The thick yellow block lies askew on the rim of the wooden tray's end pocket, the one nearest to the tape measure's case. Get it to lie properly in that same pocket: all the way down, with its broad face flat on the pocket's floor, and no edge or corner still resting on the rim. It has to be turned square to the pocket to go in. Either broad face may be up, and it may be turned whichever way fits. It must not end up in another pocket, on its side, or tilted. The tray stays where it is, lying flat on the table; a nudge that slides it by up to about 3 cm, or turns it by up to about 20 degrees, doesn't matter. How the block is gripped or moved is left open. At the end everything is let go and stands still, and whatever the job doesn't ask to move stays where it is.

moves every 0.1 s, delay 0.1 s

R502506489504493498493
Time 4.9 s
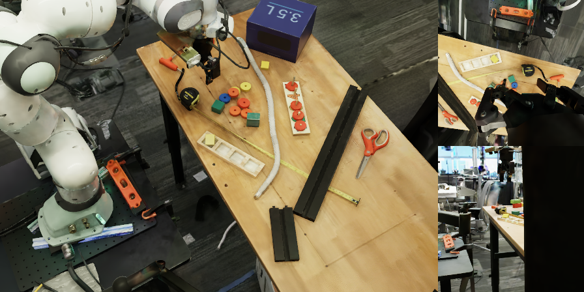C555 R485767499495600493435502576080e399669427

R505511477507487496493
R507516466510482495486
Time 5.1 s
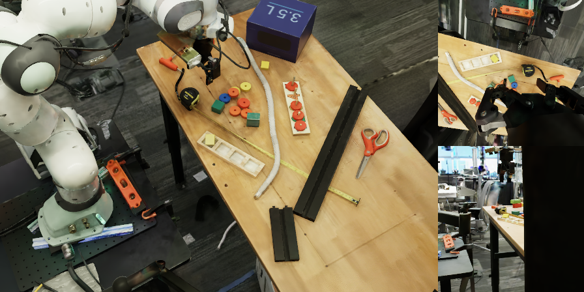C555 R486768498496600494432502574075e399669427

R505517459513479494492
R503517458514478493487
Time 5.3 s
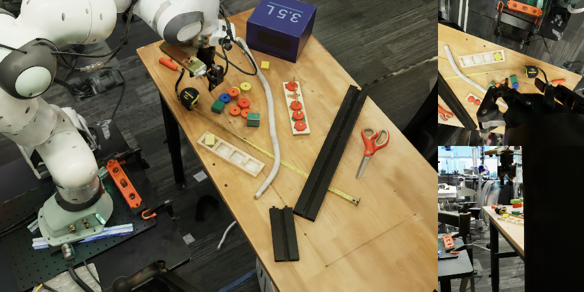C555 R488771493498600498426500567067e397669424

R501517460515477493493
R500518462515477493487
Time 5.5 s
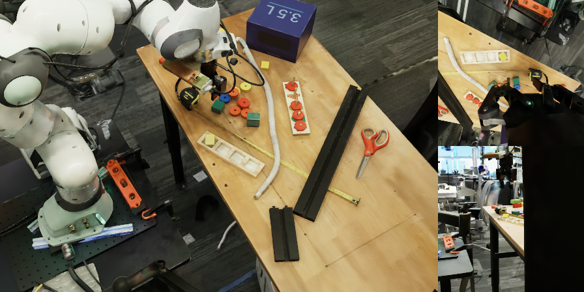C555 R489774487500600503419498559060e395670421

R500519465515477493492
R500520468515477492489
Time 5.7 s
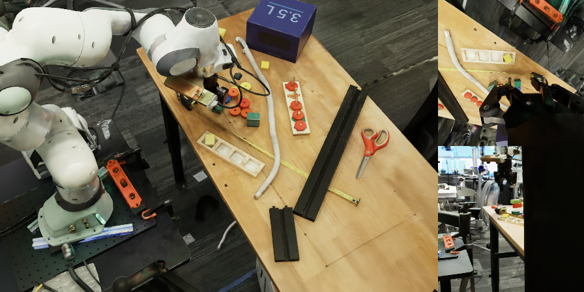C555 R491777481502599510413497549052e392670417

R500522470515477492495
R498514481512483494500
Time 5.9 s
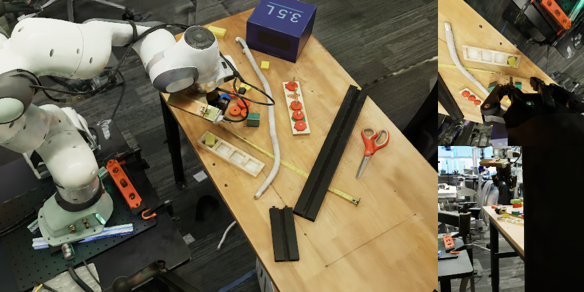C555 R491781475504599517408497539046e391671414

R498515486511485494500
R500514491510485494500
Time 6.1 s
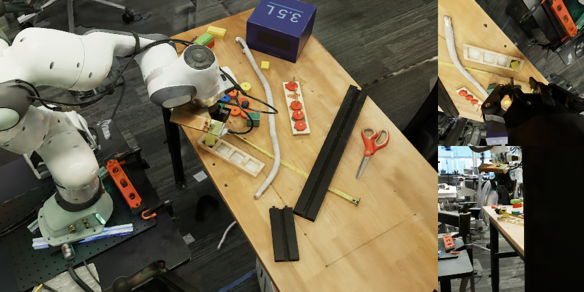C555 R492785471504597522405497531044e391671411

R501515492510486495500
R500510495508490496500
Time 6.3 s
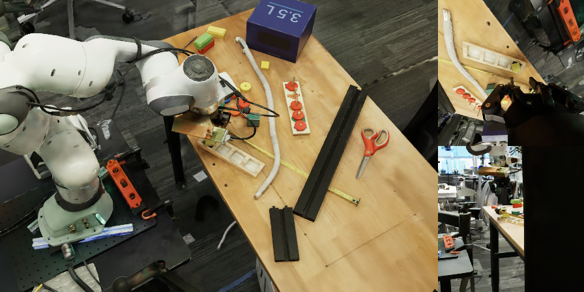C555 R492787469505596526403498524044e391672409

R501510498507491496500
R502509502506492496500
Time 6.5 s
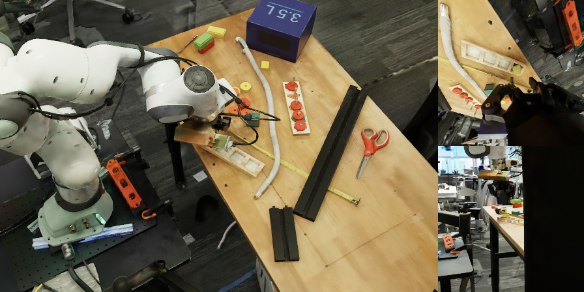C555 R492789468504595530402499519044e392672408

R502510503506492496500
R503511503505493497500
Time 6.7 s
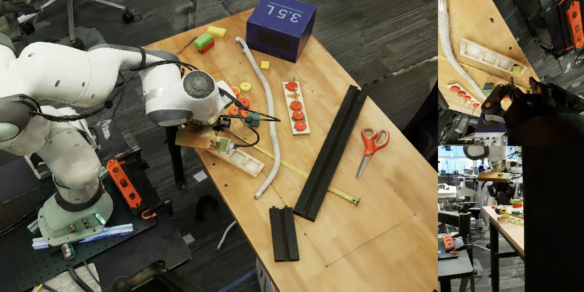C555 R492791468504595532401500515044e393672407

R503511502505494497500
R504510501504494497500
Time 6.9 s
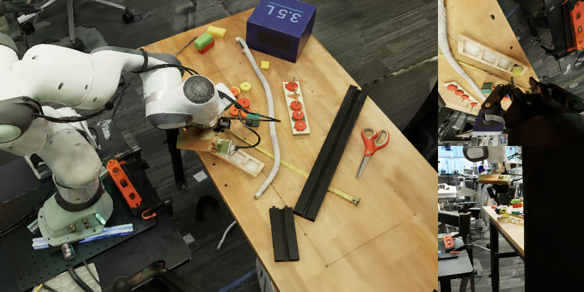C555 R491792468504594534401500512044e395672406

R504510501504494497500
R504508501504495498500
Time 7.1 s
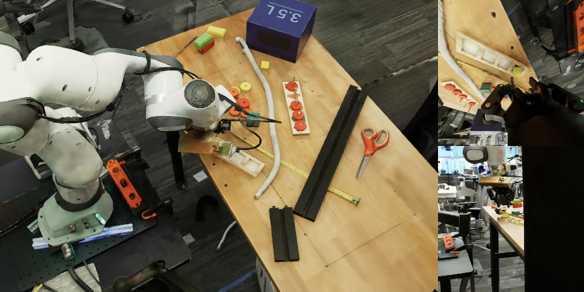C555 R492794468504593536400501509044e396672406

R504505501503497498500
R504503501502498498500
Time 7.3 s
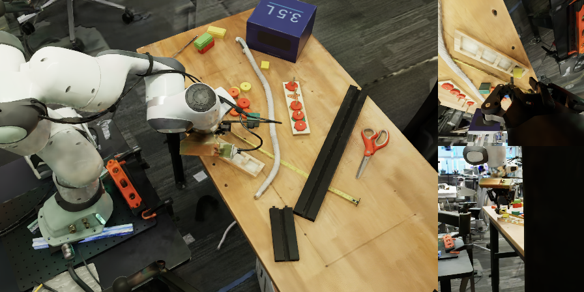C555 R492795468503593537400501507044e397672406

R504501501
R504500501
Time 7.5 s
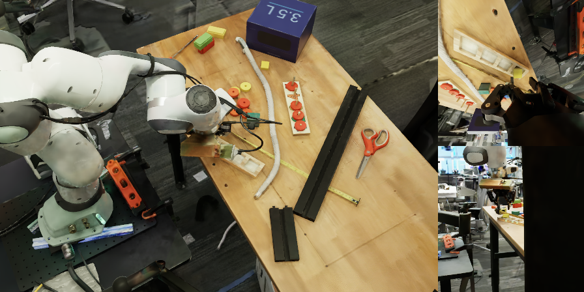C555 R492795468503593537400501506044e398672406

R504499501
R504499501
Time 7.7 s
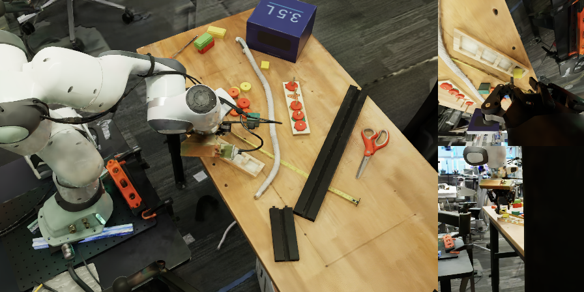C555 R492795468503593537400501505044e398672406

R503500501
hold
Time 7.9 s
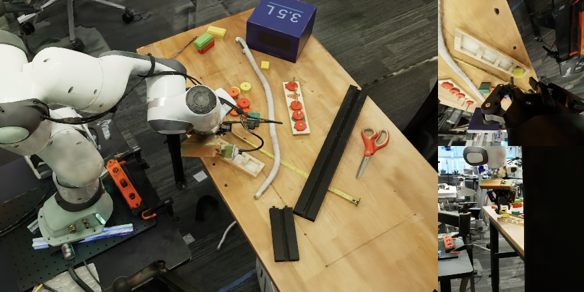C555 R492795468504592538400502505044e398672406

hold
hold
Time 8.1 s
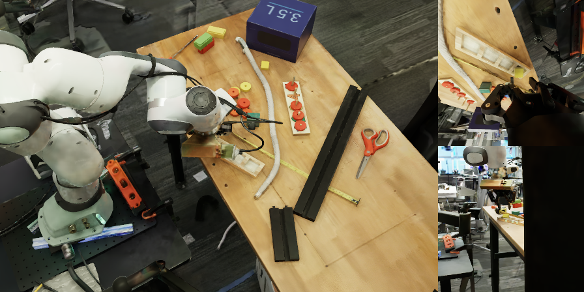C555 R493795468504592538400502505044e399672406

hold
hold
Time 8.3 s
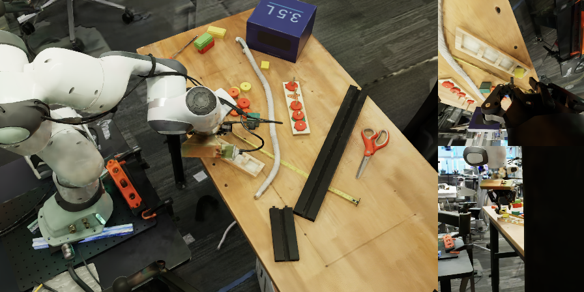C555 R493795468504592539400503505044e399672406

R500508503
R501516507
R501522508
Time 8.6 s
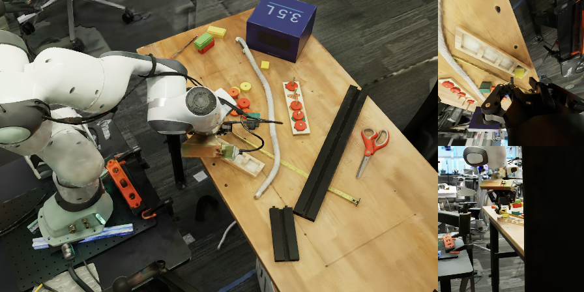C555 R493796469505592539400503505044e400672406

R501524508
R502520505
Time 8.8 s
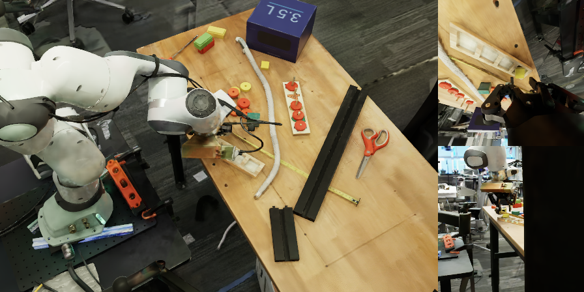C555 R493799471505592540400503505044e402671407

R502515504
R502508502
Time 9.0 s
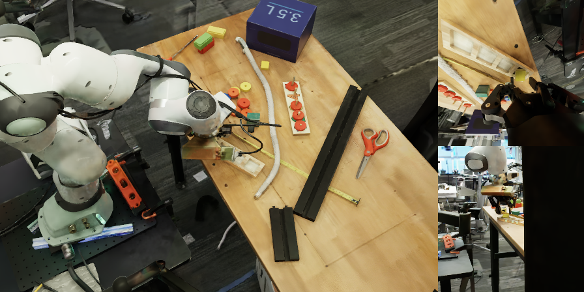C555 R493802471504592539400503505044e406671410

R503503501
R503500501
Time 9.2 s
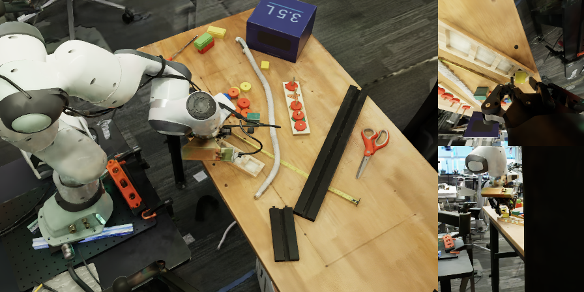C555 R492804472504592538400502505044e407671411

R503498501
R503498501
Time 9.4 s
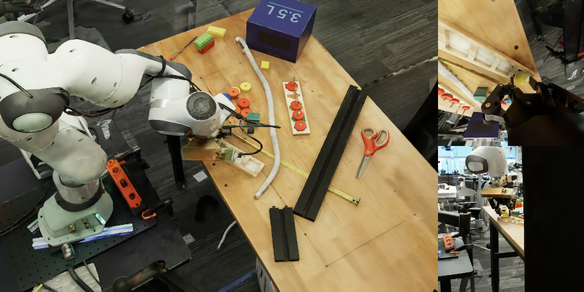C555 R492804472504592538400502505044e407671411

R503498501
R503498501
R502498501
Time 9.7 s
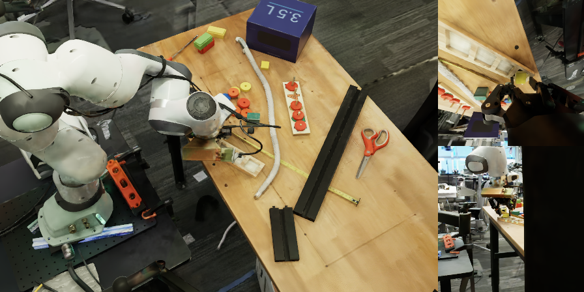C555 R493804472504592538400503505044e407671411

R501499501
R500499500499499501494
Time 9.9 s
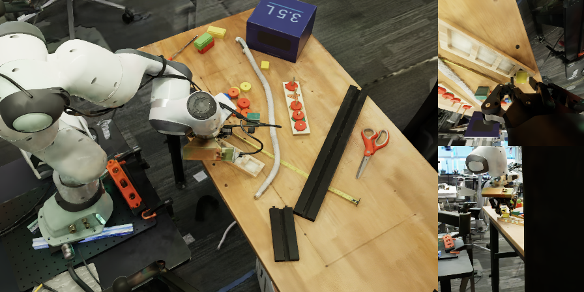C555 R493804472505592538400503505044e407671411

R500500500499499501494
R499500500499499501491
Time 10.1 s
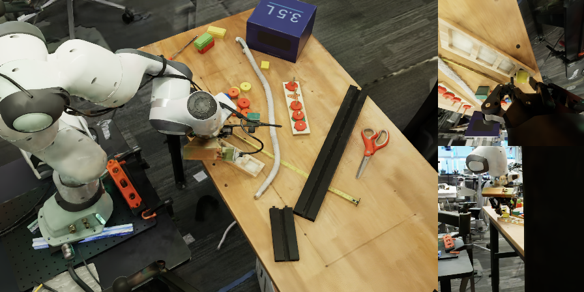C555 R493804472505592538400503505042e408671411

R498500500499499501495
R497500500
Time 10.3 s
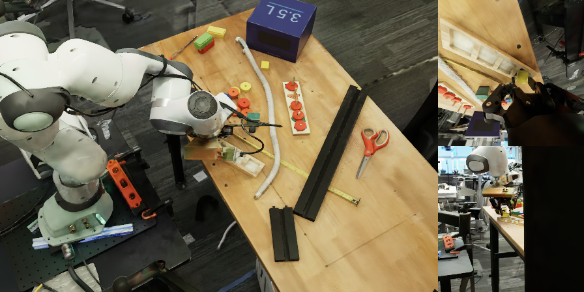C555 R494804472505592538400503505036e408671412

R497500500
R498499500
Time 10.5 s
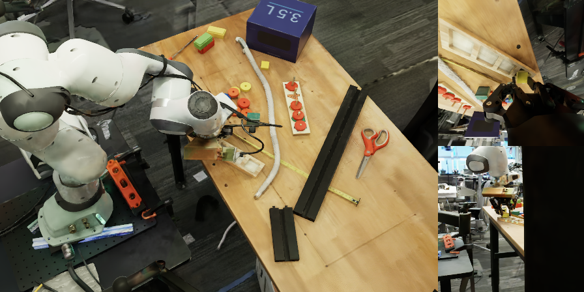C555 R493804472505592538400503505035e408671412

hold
hold
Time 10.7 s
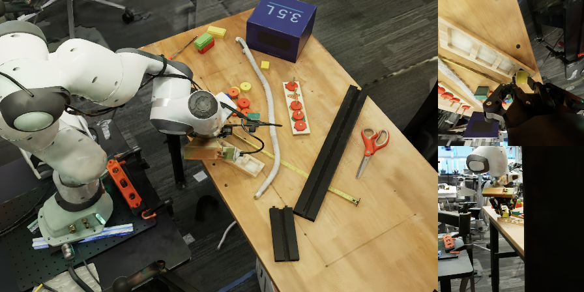C555 R493804472504592538400503504035e408671412

hold
hold
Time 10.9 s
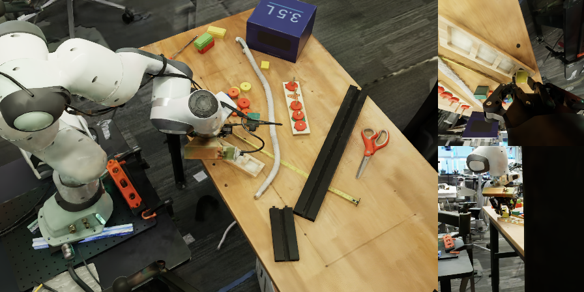C555 R493804472504592538400503503035e408671412

hold
hold
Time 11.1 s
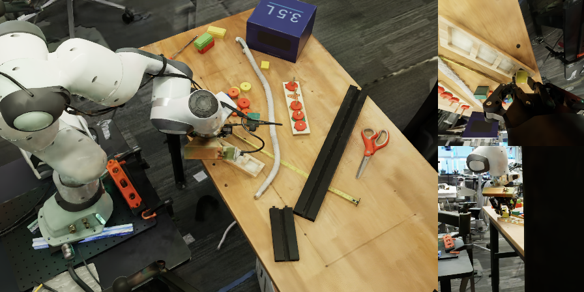C555 R493804472504593538400503504035e408671412

hold
hold
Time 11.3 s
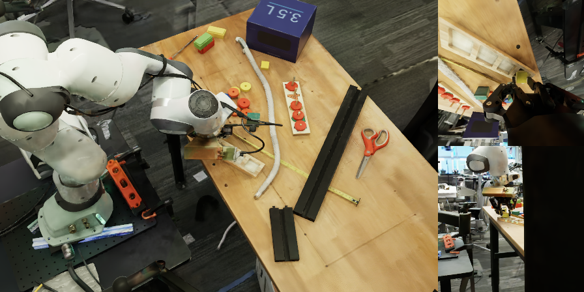C555 R493804472504593538400502504035e408671412

hold
hold
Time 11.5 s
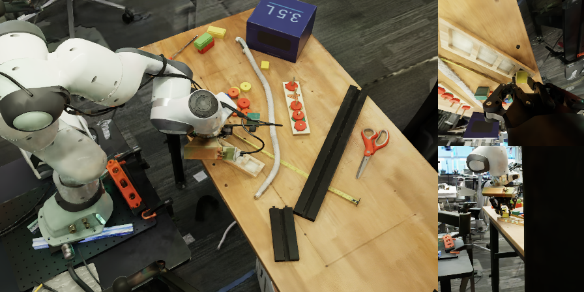C555 R493804472504593537400502504035e408671412

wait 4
R500500500501500500494
R500500500501500500494
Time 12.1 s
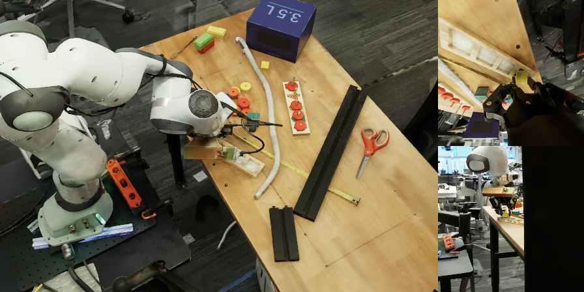C555 R493804472504593537400502504034e408671412

hold
hold
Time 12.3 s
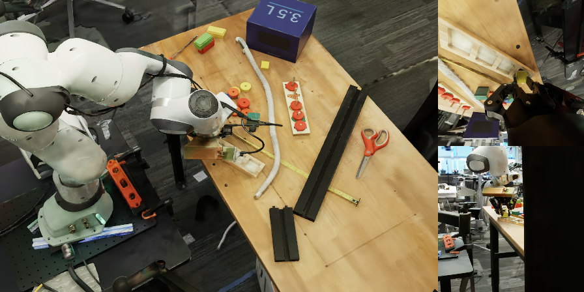C555 R493804472504593537400502504029e408671412

hold
hold
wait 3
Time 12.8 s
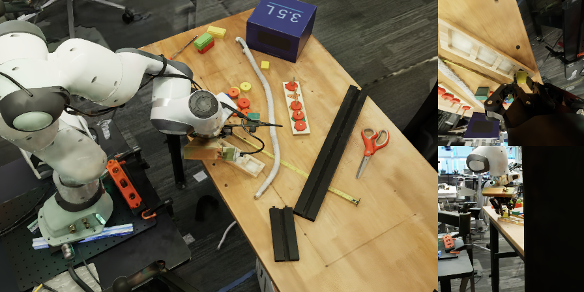C555 R493804471504593538400502505029e408671412

R499500502
R499500502500499500471
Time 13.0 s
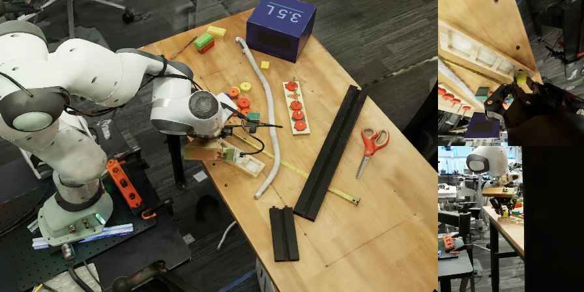C555 R493804471504593538400502505029e408671412

R499500502500499500471
R499500502500500500473
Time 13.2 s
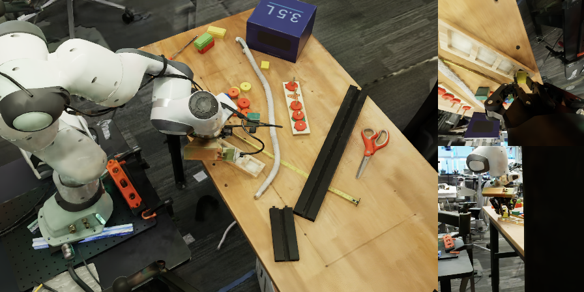C555 R493804471504592538400502505027e408671412

R499500501500500500473
R499500501500500500473
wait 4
R500496500499502500490
R500491500499503500490
R501490500496511501490
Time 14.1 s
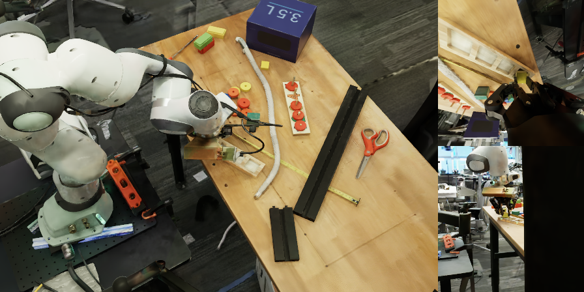C555 R493803472504592538400502505027e407671412

R501490498493518503490
R501493497491523503490
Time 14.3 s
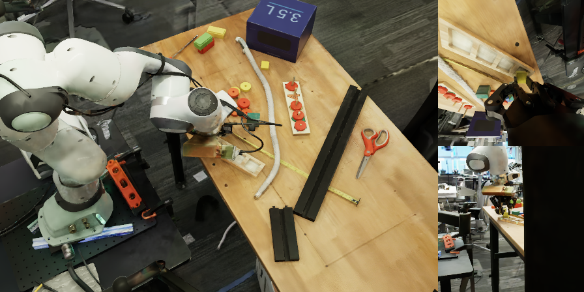C555 R494802473505593537400502509027e406671412

R501496496491526504490
R501499494490527504490
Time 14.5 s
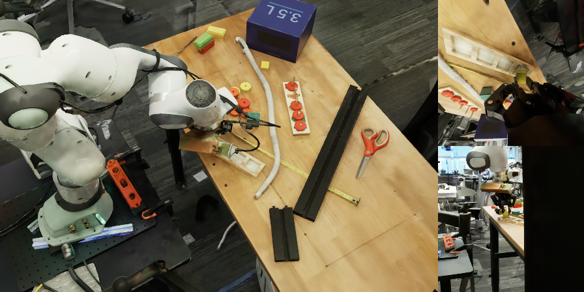C555 R494800473506594533402500520026e404670413

R502501493490528503490
R502503493489528503490
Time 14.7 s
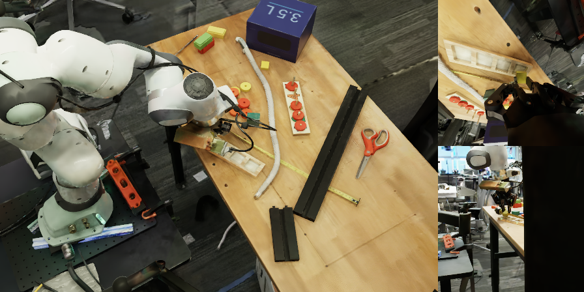C555 R494800473508596528405498532026e403670415

R503505493489528503490
R502508493491520502490
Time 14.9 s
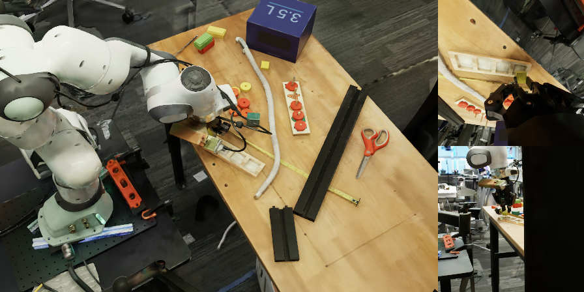C555 R494799473510597523411498545026e401670417

R501511493494512501490
R501512492496507501490
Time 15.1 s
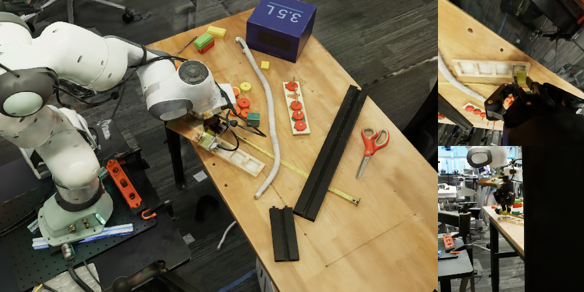C555 R494799473511598519415499553026e400670418

R501513492496504500490
R501511493497503500490
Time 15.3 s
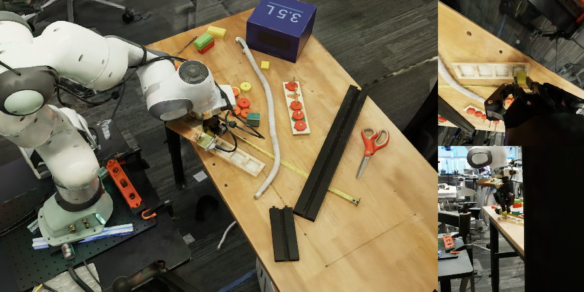C555 R493800472510598518417498555026e401669419

R502509495497502499490
R502507496497502499490
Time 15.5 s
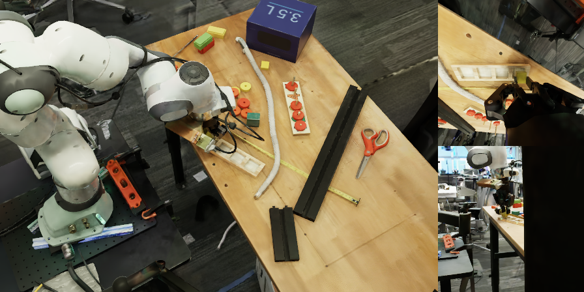C555 R493801472510598518417498556026e401669419

R503507496497502499490
R503506496497502499490
R503506496497502499490
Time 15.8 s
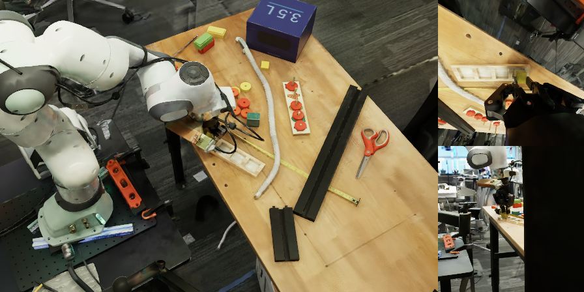C555 R493801472510598518417498556026e401669419

R503506497498502499490
R503504499
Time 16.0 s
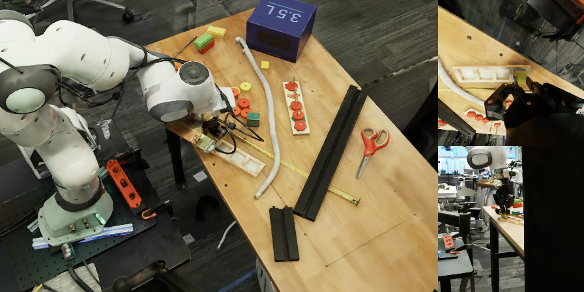C555 R493802471510598516417499556026e402669420

R502503499
hold
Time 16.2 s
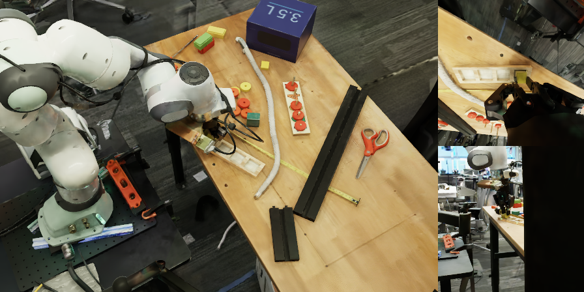C555 R494802471510598516418500557026e402669421

hold
hold
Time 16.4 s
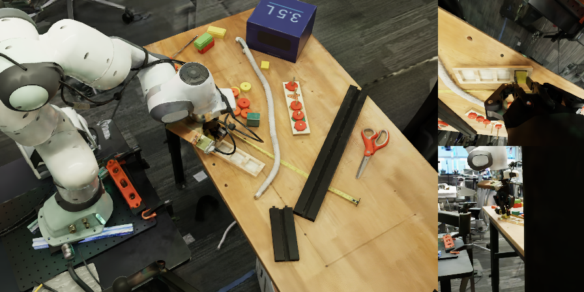C555 R494803471511598515418500557026e403669421

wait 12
R498499499
R497499498
R497500498
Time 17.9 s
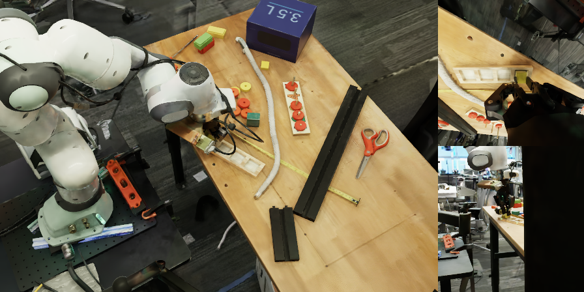C555 R494803471511598515418500557026e403669421

R497501498
R497502498
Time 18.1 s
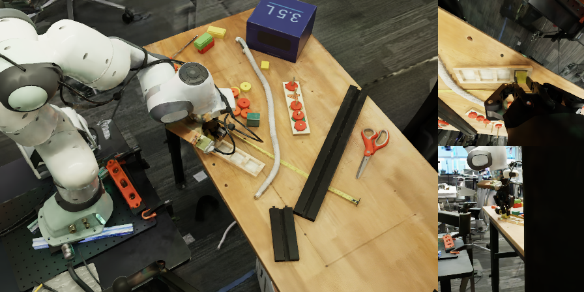C555 R494803471511598516418500557026e402669421

R497504498499500501490
R497505497
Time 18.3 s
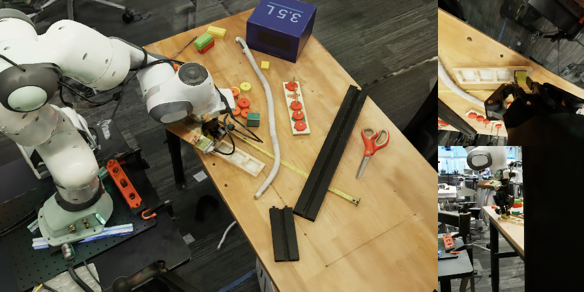C555 R493803471511598515418500557026e402669421

R497506497
R498506497
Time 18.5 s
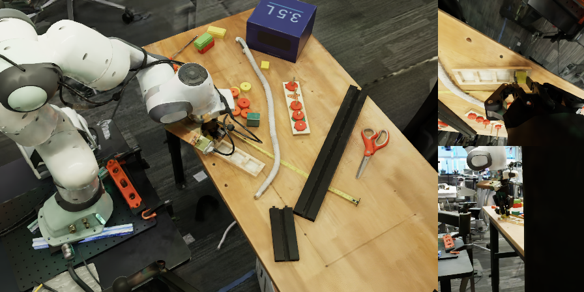C555 R493803470510598515418500557026e402669421

R499505498
R500504498
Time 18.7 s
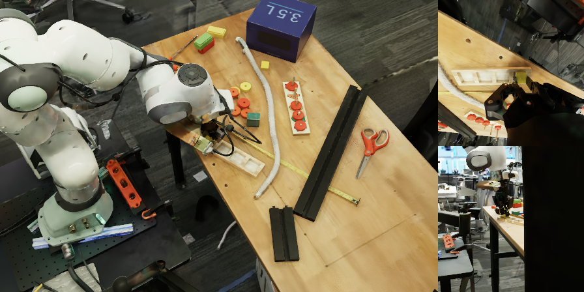C555 R492804470510598515418500557026e402669421

R501503498
R501503498
R501503498
R501503499
R501503499
R501503499
R501502499
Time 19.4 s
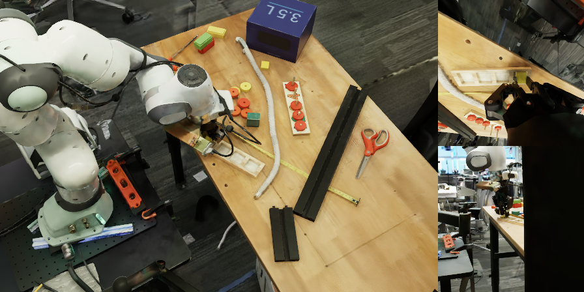C555 R492804470510598515418500557026e402669421

hold
hold
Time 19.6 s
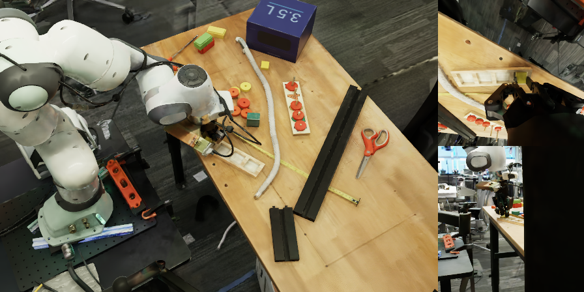C555 R492804470510598515418500557026e403669421

hold
hold
R501500500500500501515
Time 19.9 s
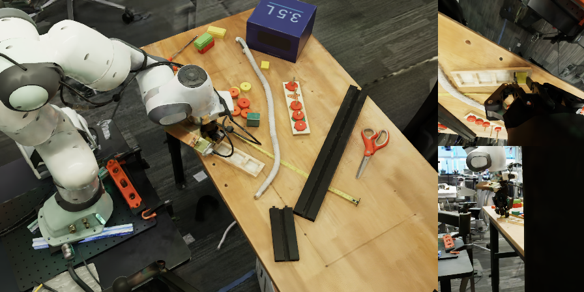C555 R492805470510598515418500557026e403669421

R501500500500500501515
R501500500500500501515
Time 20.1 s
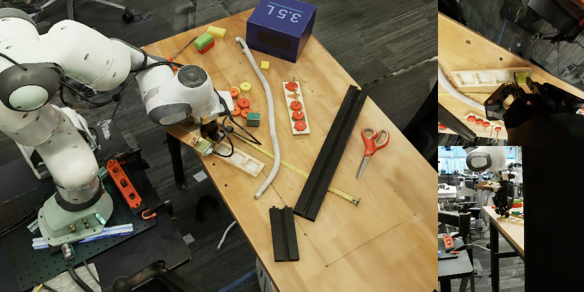C555 R492805470510598515418500557029e403669421

R501499501500500501510
R501499501
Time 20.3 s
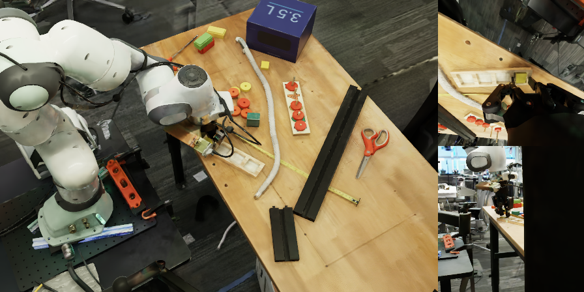C555 R492805470510598515418500557040e403669421

R501499501
hold
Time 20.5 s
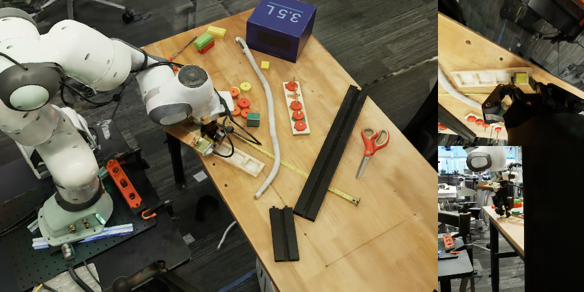C555 R493805470510598515418500558041e403669421

hold
hold
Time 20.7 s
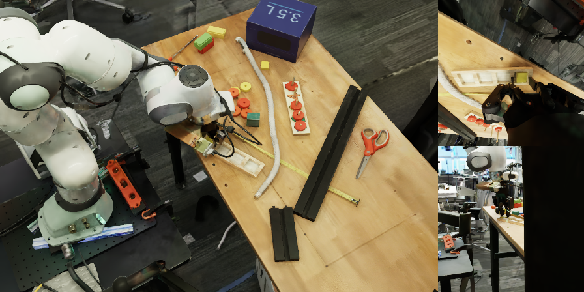C555 R493805470510598515418500558041e403669421

hold
R498499501
R498499501
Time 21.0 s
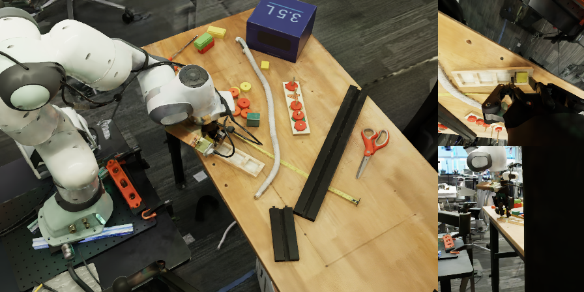C555 R493805470510598514418500558041e403669422

R499490501500499500514
R499482501500499500514
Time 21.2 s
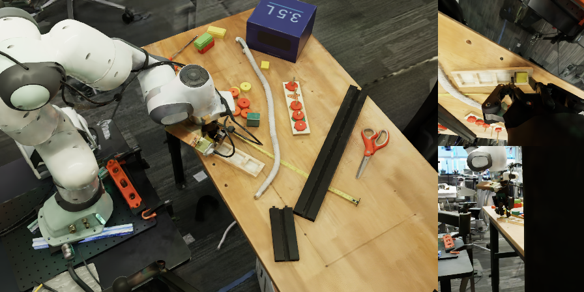C555 R493805470509599514418499558042e403669422

R499465501500499499528
R499450500500500499520
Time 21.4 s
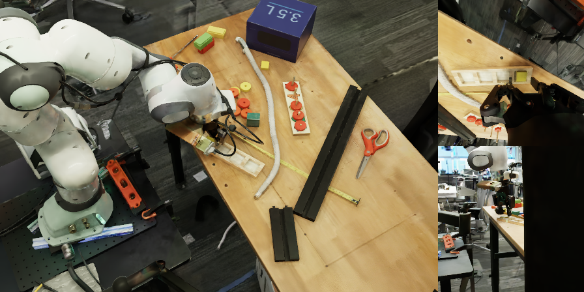C555 R493803470508599514418499557054e402669421

R498448499500501498524
R497452498500501498519
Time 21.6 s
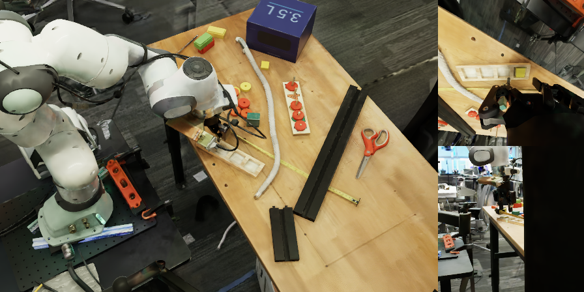C555 R494797471508599515417498556064e399670419

R495468497500502498512
R495483497
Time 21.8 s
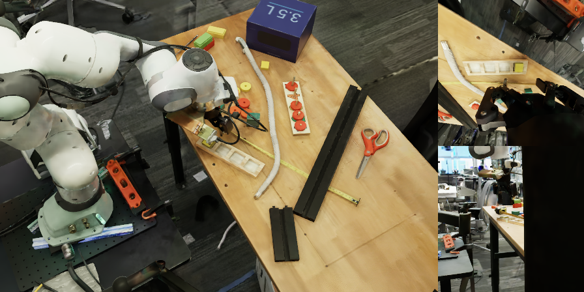C555 R494790471508598515417498556078e394670416

R495493497
R496498497
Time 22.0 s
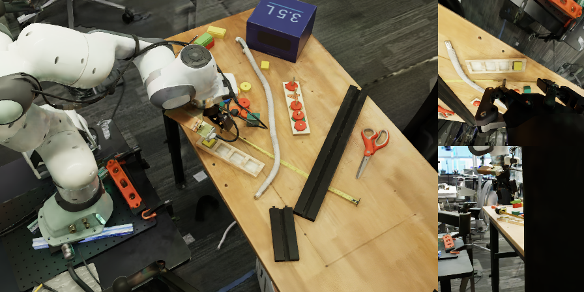C555 R494787471508598516417498556080e392671414

R496499497
R497499497
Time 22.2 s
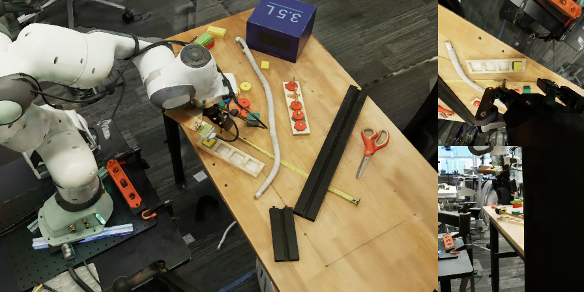C555 R493787471508598516417498556080e392671414

R497499498
R496499498
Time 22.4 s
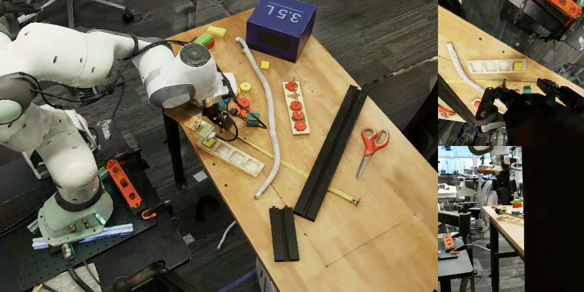C555 R494787470509598515418499557080e391671415

R496500498
R497500499
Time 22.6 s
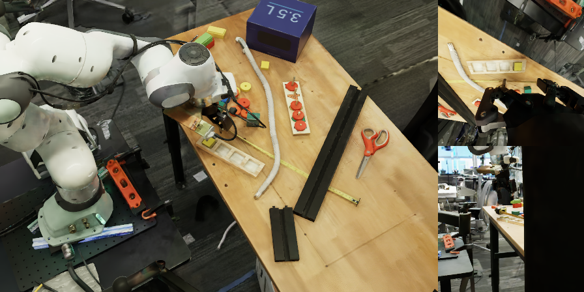C555 R493787470509599514418499557080e391671415

hold
hold
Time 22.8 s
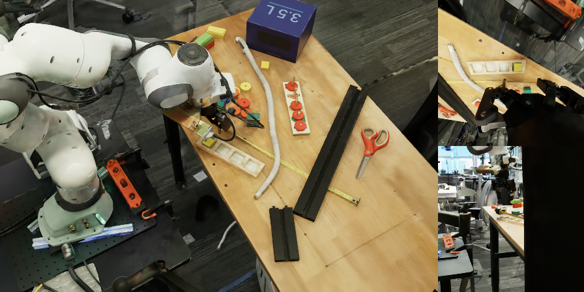C555 R493787470509599514418499558080e390671414

hold
hold
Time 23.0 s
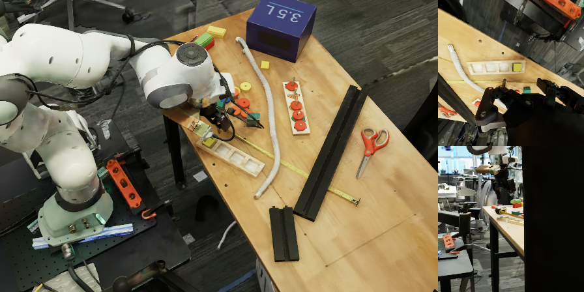C555 R492787470510598515418499558080e389671414

hold
hold
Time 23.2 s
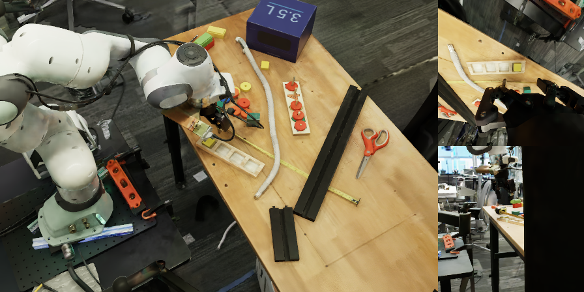C555 R492787470510598515418499558080e389671414

hold
hold
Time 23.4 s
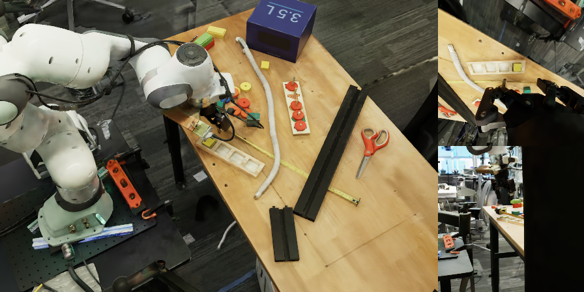C555 R492787470510598515418499558080e389671414

hold
hold
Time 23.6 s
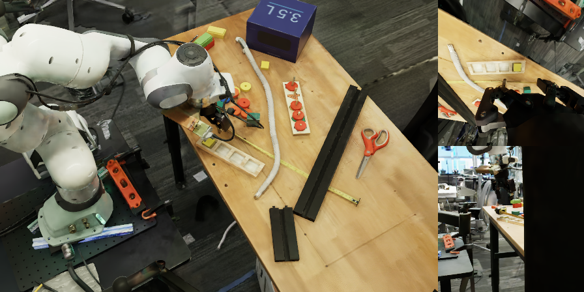C555 R492787470510598515418499558080e389671414

hold
hold
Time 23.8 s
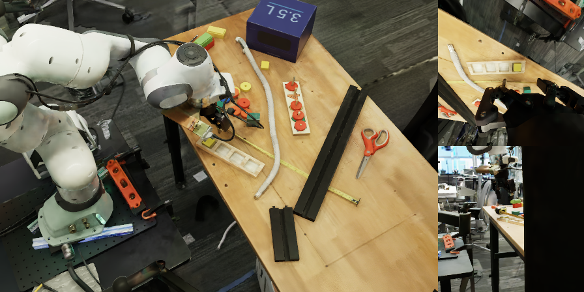C555 R492787470510598515418499558080e389671414

hold
hold
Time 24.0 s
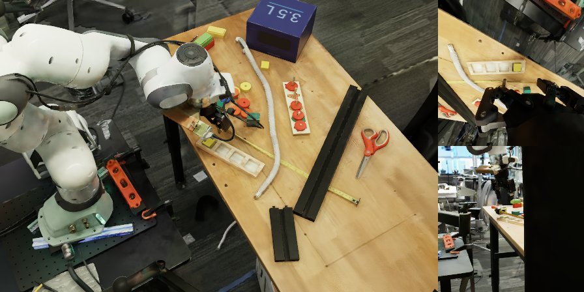C555 R492787470510598515418499558080e389671414

hold
hold
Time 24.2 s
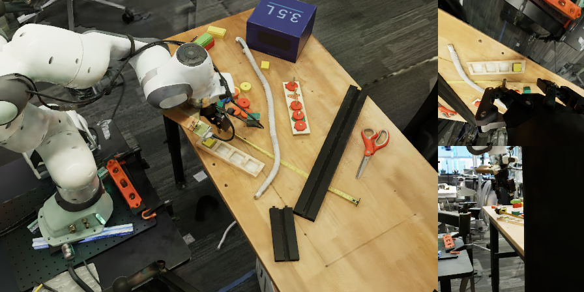C555 R492787470510598515418499558080e389671414

done
